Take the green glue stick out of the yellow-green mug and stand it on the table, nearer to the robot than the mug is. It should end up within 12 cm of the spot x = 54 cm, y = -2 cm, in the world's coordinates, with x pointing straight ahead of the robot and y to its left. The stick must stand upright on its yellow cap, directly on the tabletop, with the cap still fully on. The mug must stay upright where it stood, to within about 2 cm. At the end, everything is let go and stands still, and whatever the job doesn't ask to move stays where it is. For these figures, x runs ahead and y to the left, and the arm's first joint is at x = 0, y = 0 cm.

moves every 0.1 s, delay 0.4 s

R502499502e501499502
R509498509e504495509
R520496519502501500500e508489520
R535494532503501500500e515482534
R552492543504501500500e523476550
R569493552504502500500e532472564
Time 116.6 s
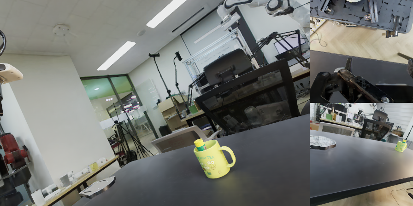C497 R395473355486598484414496551088e351403259

R586497558503502500500e543472576
R601504561503502499500e555475584
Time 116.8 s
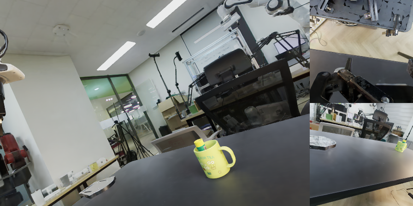C497 R397473357487598485414496551088e351402260

R614513561502502499500e566481589
R625523558502502498500e575490590
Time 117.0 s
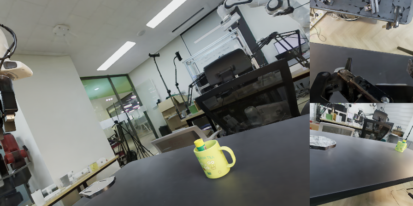C497 R403472362487599489415495552088e353399265

R595519542e559496568
R600526537501502498500e564505565
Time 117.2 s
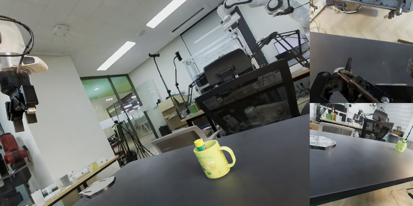C497 R414471370487599492416493553088e358396274

R609532532502502497500e568513561
R625541527502502495500e576522561
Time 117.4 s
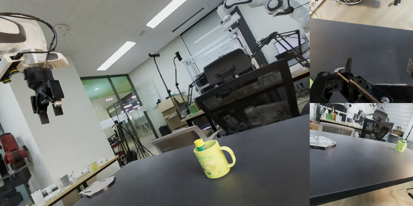C497 R430473378488599495417493555088e366393285

R598533518501501496500e560520546
R601542512500501496500e564528544
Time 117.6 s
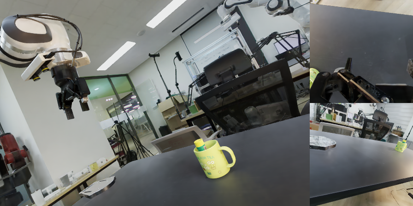C497 R445478384488599496418492556088e375392296

R602547508501501495500e566534539
R609554502501501494500e569541536
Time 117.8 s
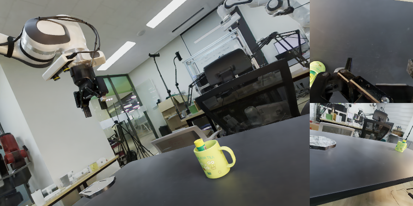C497 R454481387489599498418492557088e381393301

R608559495500501494500e570546531
R599559490500501495500e565548526
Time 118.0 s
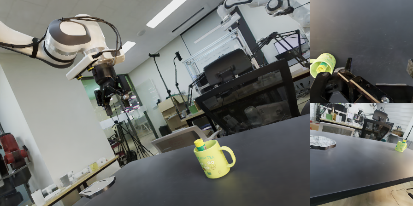C497 R474490389491600499419493559088e393396310

R585553489500500495500e556545520
R567540491500500495500e543538514
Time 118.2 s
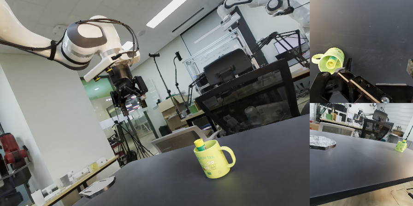C497 R487497389493600500420495560088e402400315

R547524495499499496500e529527509
R530509500499499497500e516517506
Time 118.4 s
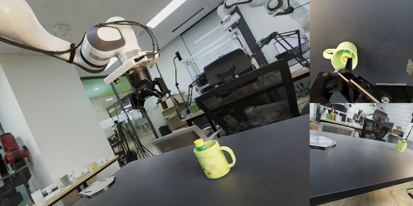C497 R502506387496600500421496561088e411406319

R518498503499498497500
R512494503500498497500
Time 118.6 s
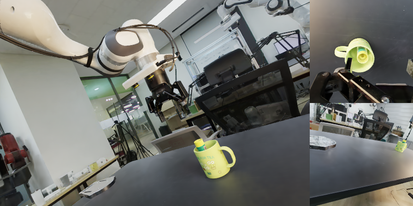C497 R511514385497600500422497562088e417411321

R509493501499498498500
R507495500
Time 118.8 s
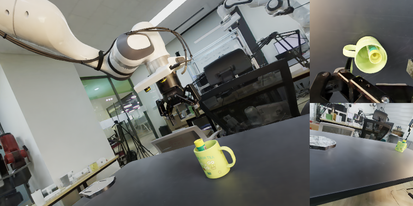C497 R519521383498600500422498563088e423416323

R507496500
R505497500
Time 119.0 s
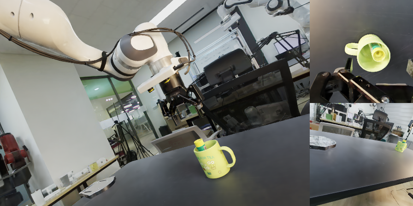C497 R521521383498600500422498562088e424417323

R503499500
hold
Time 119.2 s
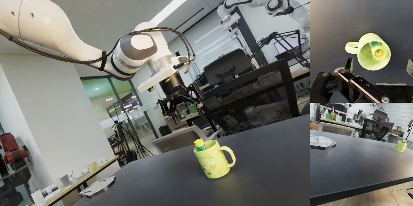C497 R521521384499600501422499562088e424417323

hold
hold
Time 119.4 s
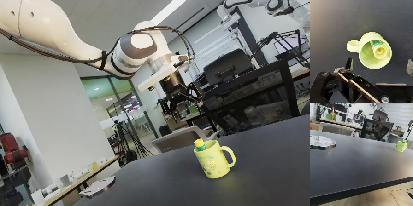C497 R522520384500600500421500562088e424417323

hold
hold
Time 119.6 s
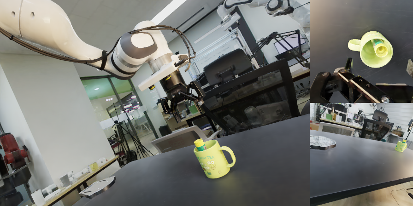C497 R523520384500600500421500561088e425418323

hold
hold
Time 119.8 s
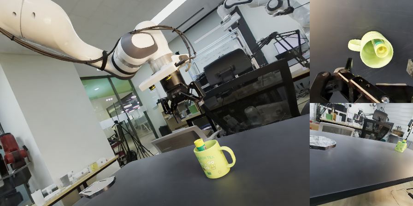C497 R523520384500600500421500561088e425418324

R496512506500500500487
R493525513500500500487
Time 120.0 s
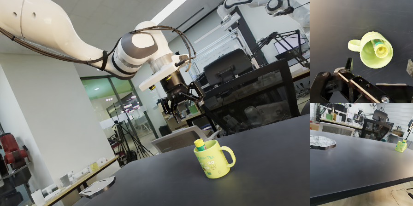C497 R523520384500600500421500561088e425418324

R493524512500500499490
R496531511501501499487
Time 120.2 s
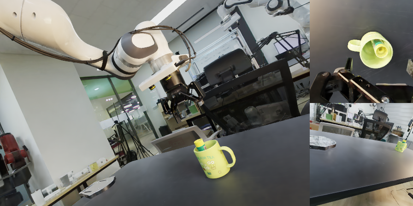C497 R523520384500600500421500561088e425418324

R499531508501502498488
R500531505501503498491
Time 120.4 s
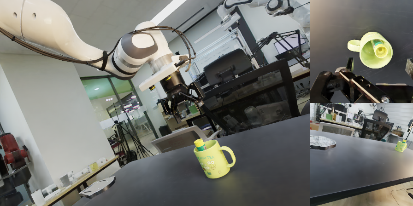C497 R522521384499600499421500561081e425419324

R500523503502503498500
R500520502502503498500
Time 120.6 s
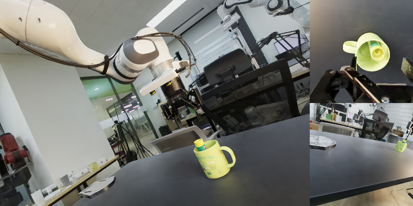C497 R521525386498600499420500560074e426420325

R500516501502503498500
R499515501502503498500
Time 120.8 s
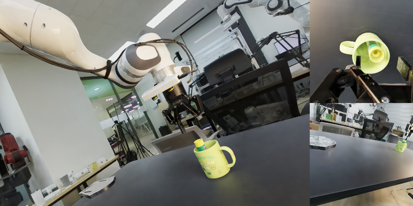C497 R520529387498600498419500559063e427422327

R499514501501503498500
R499514501501503498500
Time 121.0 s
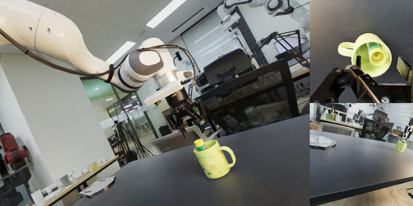C497 R520532388498600498419499559063e428423327

R499513501501503498500
R500512501502503498500
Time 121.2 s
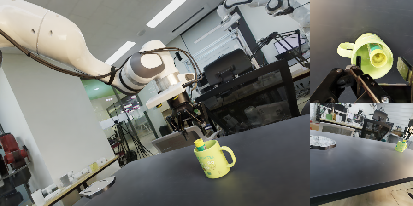C497 R521535388498600499419500559063e428424328

R500512501502503498500
R500509500502503498500
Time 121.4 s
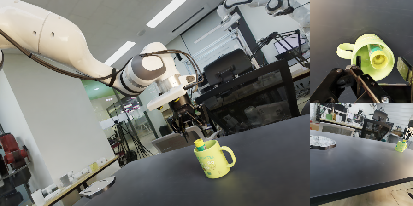C497 R521537388498600499419500559063e429425328

R499506500501503498500
R499504500501503498500
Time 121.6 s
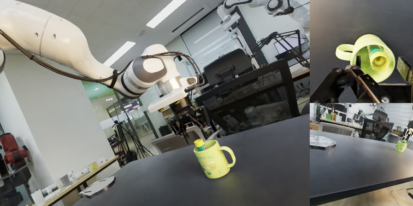C497 R521539388498600498419499559063e429425328

R499502500502503498500
R499502500502503498500
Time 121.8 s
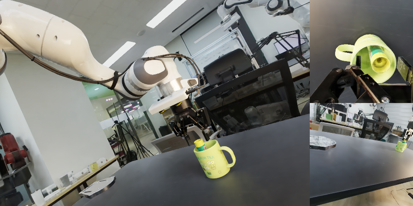C497 R521540388498600499419500559063e430426329

R499502500502503498500
R498501499
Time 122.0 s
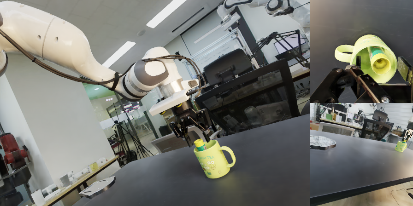C497 R521541388498600499419500559063e430426329

R497500499
R497498499
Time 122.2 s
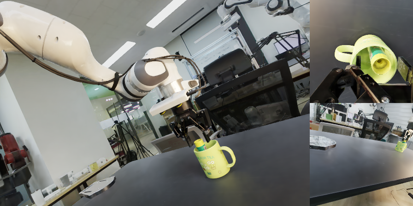C497 R521541388498600499419500559063e430426329

R497496499
R498495499
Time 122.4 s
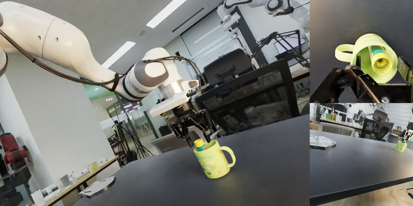C497 R521542388500600499420500560063e430426329

R498495499
R498497499
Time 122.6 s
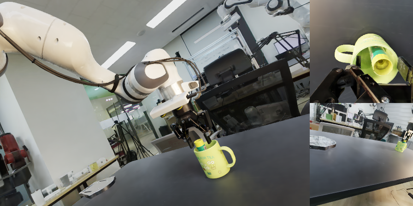C497 R521542388500600500421500561063e430426329

hold
hold
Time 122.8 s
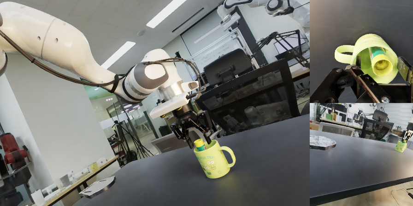C497 R521542388500600500421500561063e429426329

hold
hold
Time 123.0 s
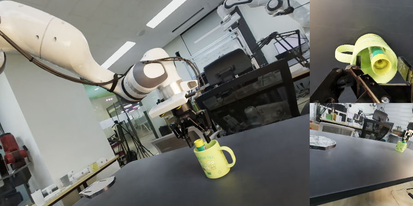C497 R521541388501600500421500561063e429425328

hold
R501501502
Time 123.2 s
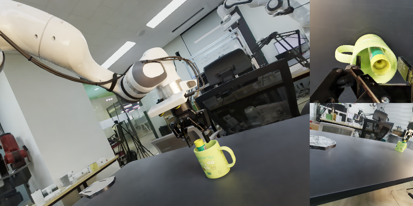C497 R520541388501600500421500561063e429425328

R501501502
hold
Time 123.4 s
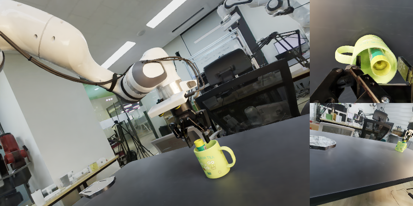C497 R520541387500600500421500561063e429425328

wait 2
R501501501500500500460
R501501501500500500460
R501501501500500500460
R501501501500500500460
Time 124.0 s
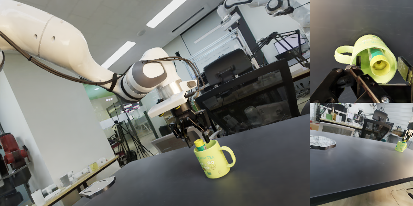C497 R520541388500600500421500562063e429425328

R501501501500500500460
R501501501500500500468
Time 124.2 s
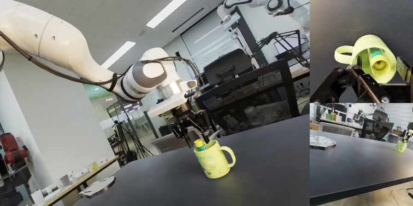C497 R520541388500600500421500562055e429425328

R501501501500500500470
R501501501500500500470
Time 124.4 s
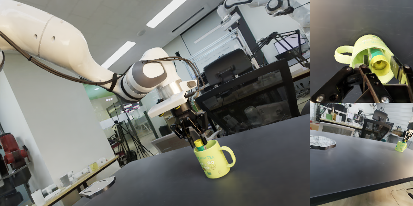C497 R520541388500600500421500562037e429425328

R501501501500500500470
hold
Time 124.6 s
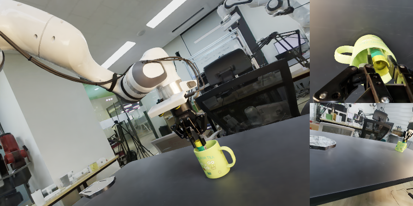C497 R520541388500600500421500561030e429425328

hold
hold
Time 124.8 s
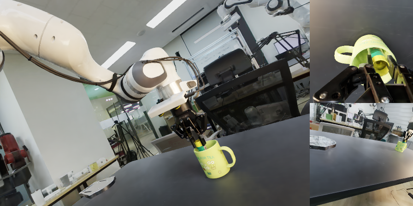C497 R520541388500600500421500561030e429425328

hold
R504493502
R506486503
R508464503
R508444503
R506428501
R502418498
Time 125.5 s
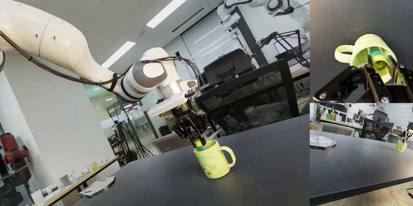C497 R521541388501600500421500562030e429425328

R497437496
R494461494
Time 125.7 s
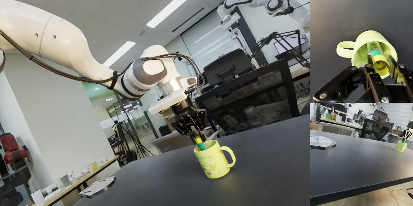C497 R522537389501600501421500561030e429425328

R493483493
R493496494
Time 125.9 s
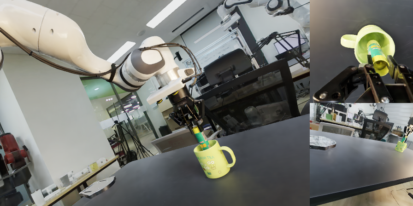C497 R525528390501600501421500561030e428424328

R494498494
R494498494
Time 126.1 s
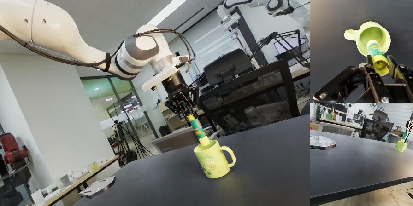C497 R525518391502600501421501562030e427421326

R495498495
R496497496
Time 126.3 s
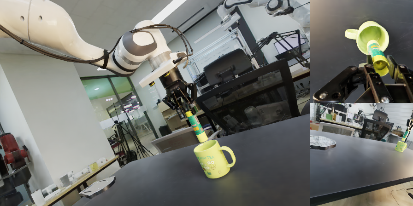C497 R525516391502600501421501562030e426421326

R497497497
R497497497
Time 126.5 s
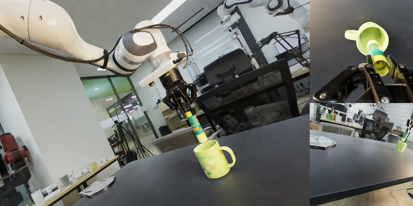C497 R525516390501600501421500562030e426421326

R497497498
R497497498
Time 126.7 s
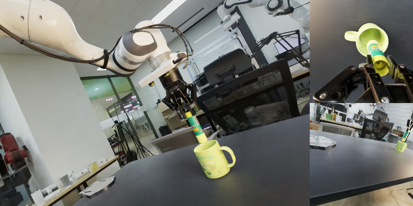C497 R524516390500600500421500562030e426421326

R498498499
hold
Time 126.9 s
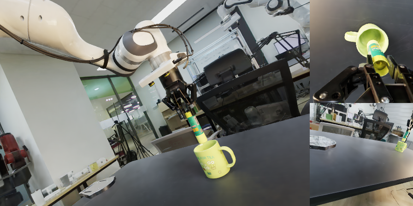C497 R524516390500600500421500562030e426421326

hold
hold
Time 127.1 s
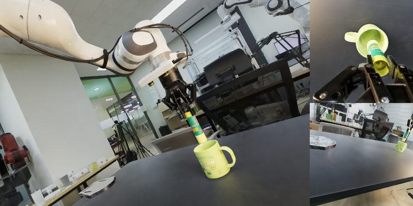C497 R524516389500600500421500562030e426420326

hold
R487500502
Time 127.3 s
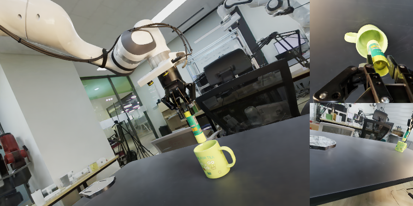C497 R523515389500600500421500562030e425420325

R474500503
R460500505
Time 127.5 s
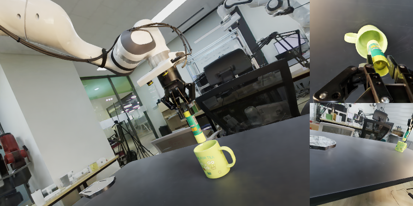C497 R523515389500600500421500562030e425419325

R452498508
R448498508
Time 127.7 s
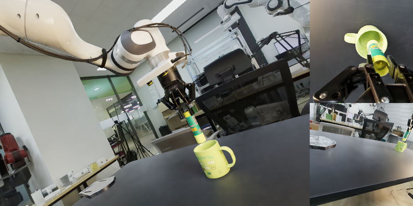C497 R523515389500600500421500562030e425419325

R446498507
R447499505
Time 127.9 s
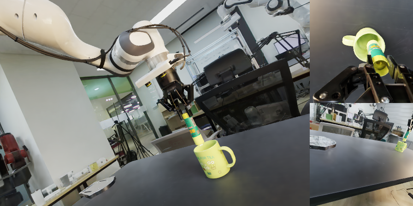C497 R520516389499600499421500561030e423418325

R448499504501502498490
R449501504501502498490
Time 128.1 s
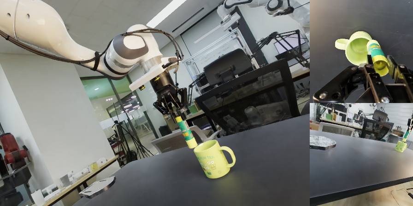C497 R513516390498600499420499560030e420414324

R450503504501502497490
R451504505501502497490
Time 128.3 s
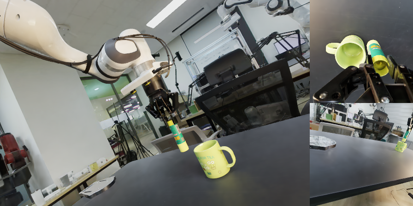C497 R505516391498600499420499560030e416411323

R452507505501502497490
R453510505501502497490
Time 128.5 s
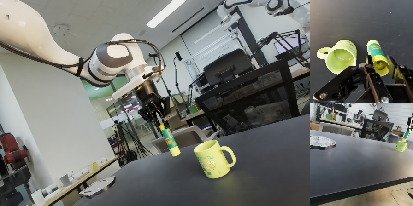C497 R498516392498600499420499560030e411407322

R455512506501502497490
R459518506501502497490
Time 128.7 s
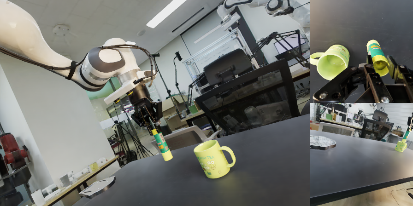C497 R490517392498600499420499560030e408405320

R462523506501502497490
R465526506501502497490
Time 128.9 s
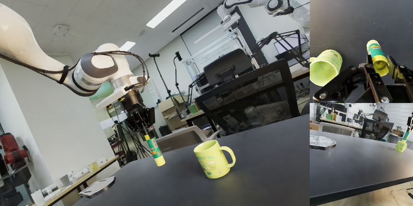C497 R482518393497600499420499560030e404403319

R475531506501502497490
R484531506501501496490
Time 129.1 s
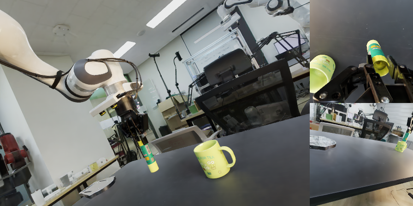C497 R475521393497600499420498560030e401401318

R493529506501501496490
R498526508501501497490
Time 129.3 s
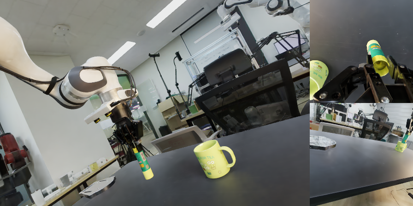C497 R469525394497600499420498560030e400400318

R501524509500501497490
R504519511500501497490
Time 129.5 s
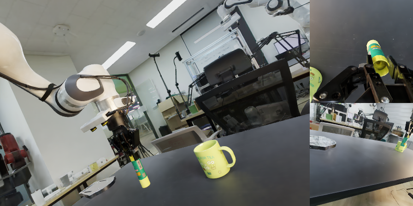C497 R464529394497600499420498561030e399400319

R505516512500501497490
R506514512501500497490
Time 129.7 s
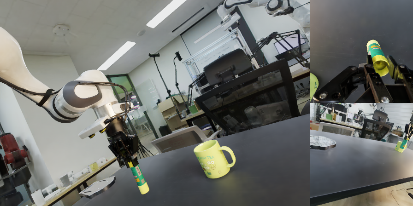C497 R461533393498600500421498561030e399401319

R507514511501500497490
R507514511500500497490
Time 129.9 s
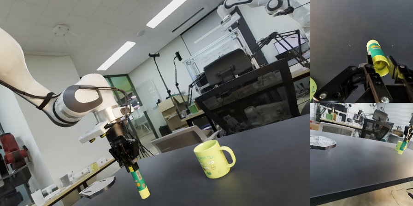C497 R460536393497600500421498561030e400401320

R507512511500500497490
R508512511500500497490
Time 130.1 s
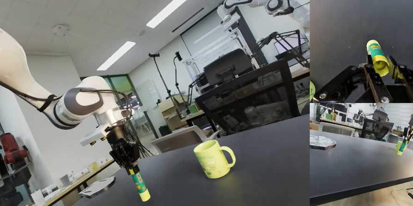C497 R460538393497600499421498561030e400402321

R508512511501501497490
R508510511501501497490
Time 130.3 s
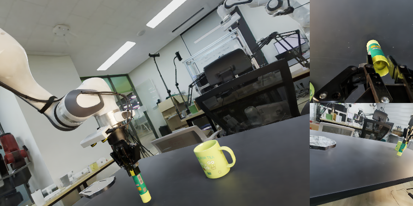C497 R460540393497600500421498561030e401402321

R508508511500501497490
R507505511500501497490
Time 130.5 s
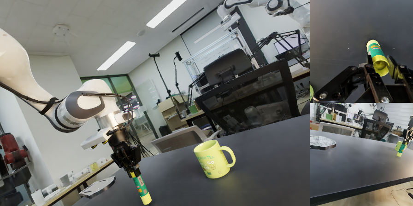C497 R460541393497600499421498561030e402403322

R508504511500500497490
R508503511500500497490
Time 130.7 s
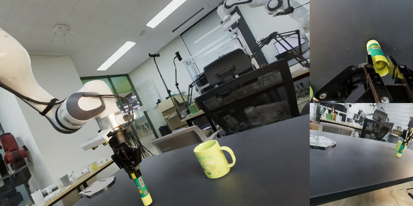C497 R460542393497600500421498561030e402403322

R508503511500500497490
R507503511
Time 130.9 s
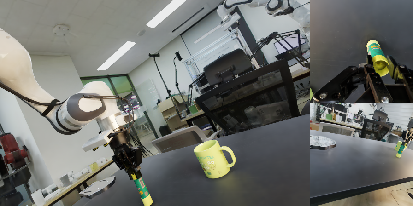C497 R460543393497600500421498561030e402403323

R506503509
R504503506
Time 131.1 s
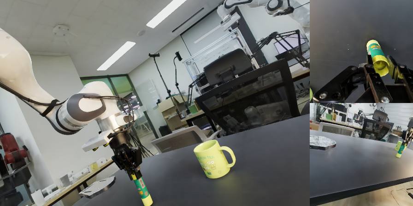C497 R460543393498600499421498561030e402403323

R503502503
hold
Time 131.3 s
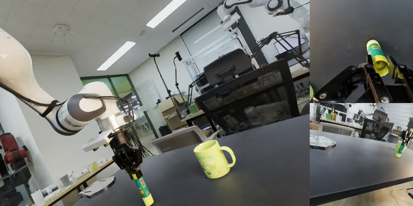C497 R461543394499600499421500561030e403404323

hold
R499501498
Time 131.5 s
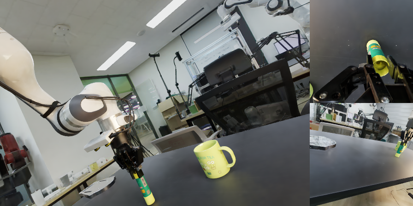C497 R461543395500600499421500561030e403404324

R499501498
R499501498
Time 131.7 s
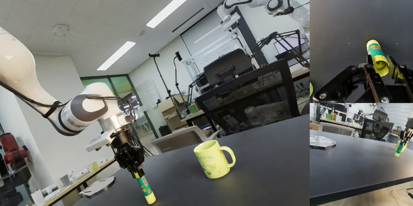C497 R462543396500600500421500561030e404405324

R499501498
R499501498
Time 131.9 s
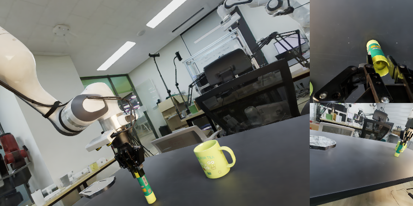C497 R462543396500600500421500561030e404405324

R499501498
R499501498
R499501498
R499501498500500500540
R499501498500500500540
R499501498500500500540
R500499499500500500540
R501495500501500499540
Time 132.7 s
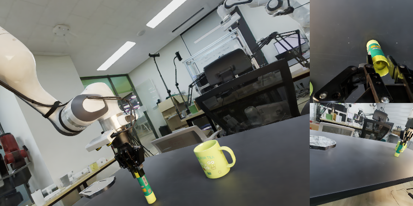C497 R462543396500600500421500561030e404405324

R501494501501500499534
R501475501501500499525
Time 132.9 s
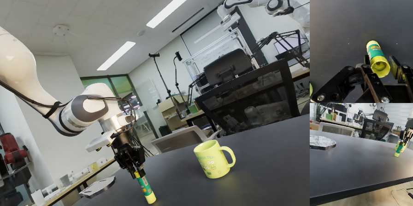C497 R462544396500600499421500561042e404405325

R501457500501500499516
R500441499501500500508
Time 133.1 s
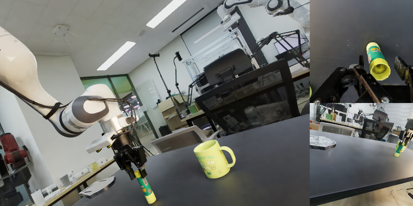C497 R461545395499600499421500561059e404405325

R497431497
R495446497
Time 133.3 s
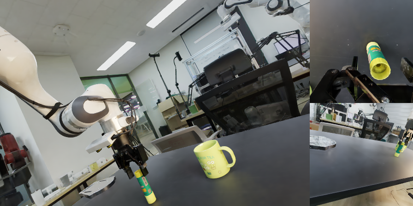C497 R462545396500600499421500561076e404405325

R493465498
R492484499
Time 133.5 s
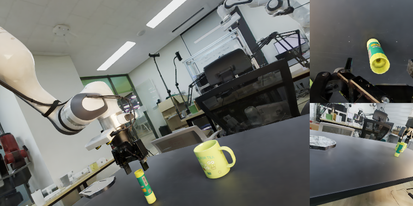C497 R462542396501600500421501561088e403404324

R492496499499500503500
R492500499499500503500
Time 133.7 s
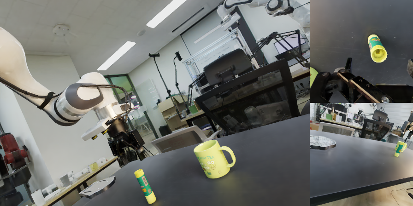C497 R464531396502600500421502561088e399401320

R494499500
R496498501
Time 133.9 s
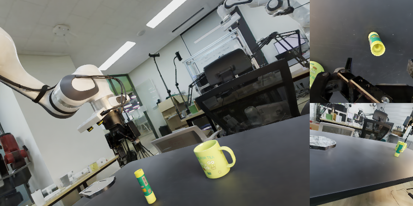C497 R464525396503600500421502561088e396399317

R498498501
R500498501
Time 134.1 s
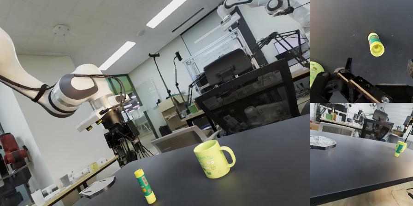C497 R463525395502600500421502561088e396399317

R501498501
R501498501
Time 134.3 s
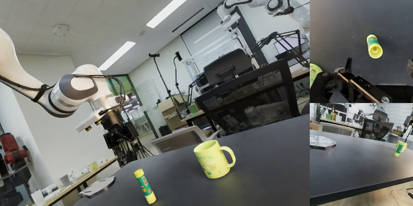C497 R462525395501600499421501562088e396399317

R501498501
hold
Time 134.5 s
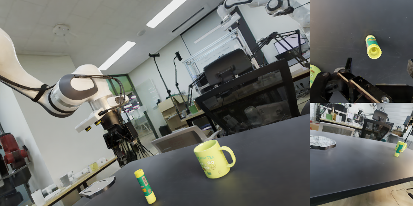C497 R462525395501600499421501562088e396399317

hold
hold
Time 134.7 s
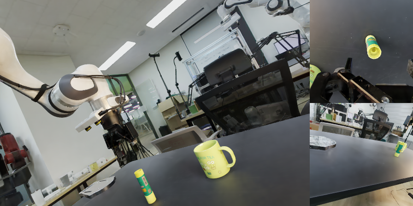C497 R462525395500600499421501562088e396399317

hold
hold
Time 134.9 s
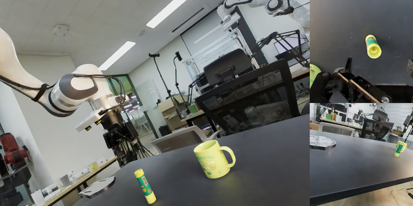C497 R462525396501600500421501561088e396399317

hold
hold
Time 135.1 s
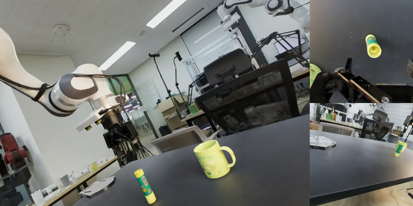C497 R462525396501600500421501561088e396399317

hold
hold
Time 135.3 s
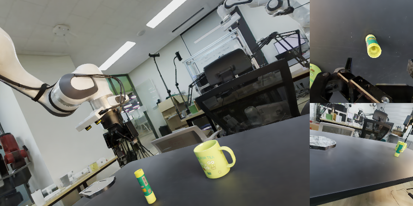C497 R462525396501600500421501561088e396399317

hold
hold
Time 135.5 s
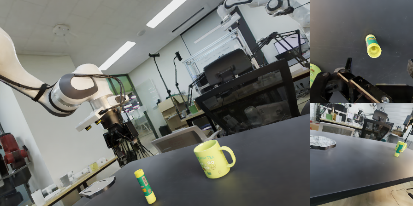C497 R462525396501600500421501561088e396399317

hold
hold
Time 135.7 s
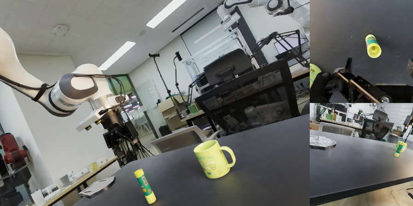C497 R462525396501600500421501561088e396399317

hold
hold
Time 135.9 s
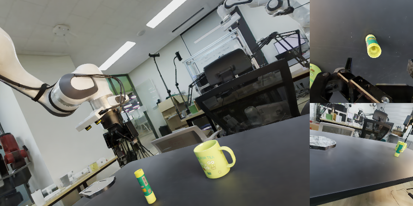C497 R462525396501600500421501561088e396399317

done
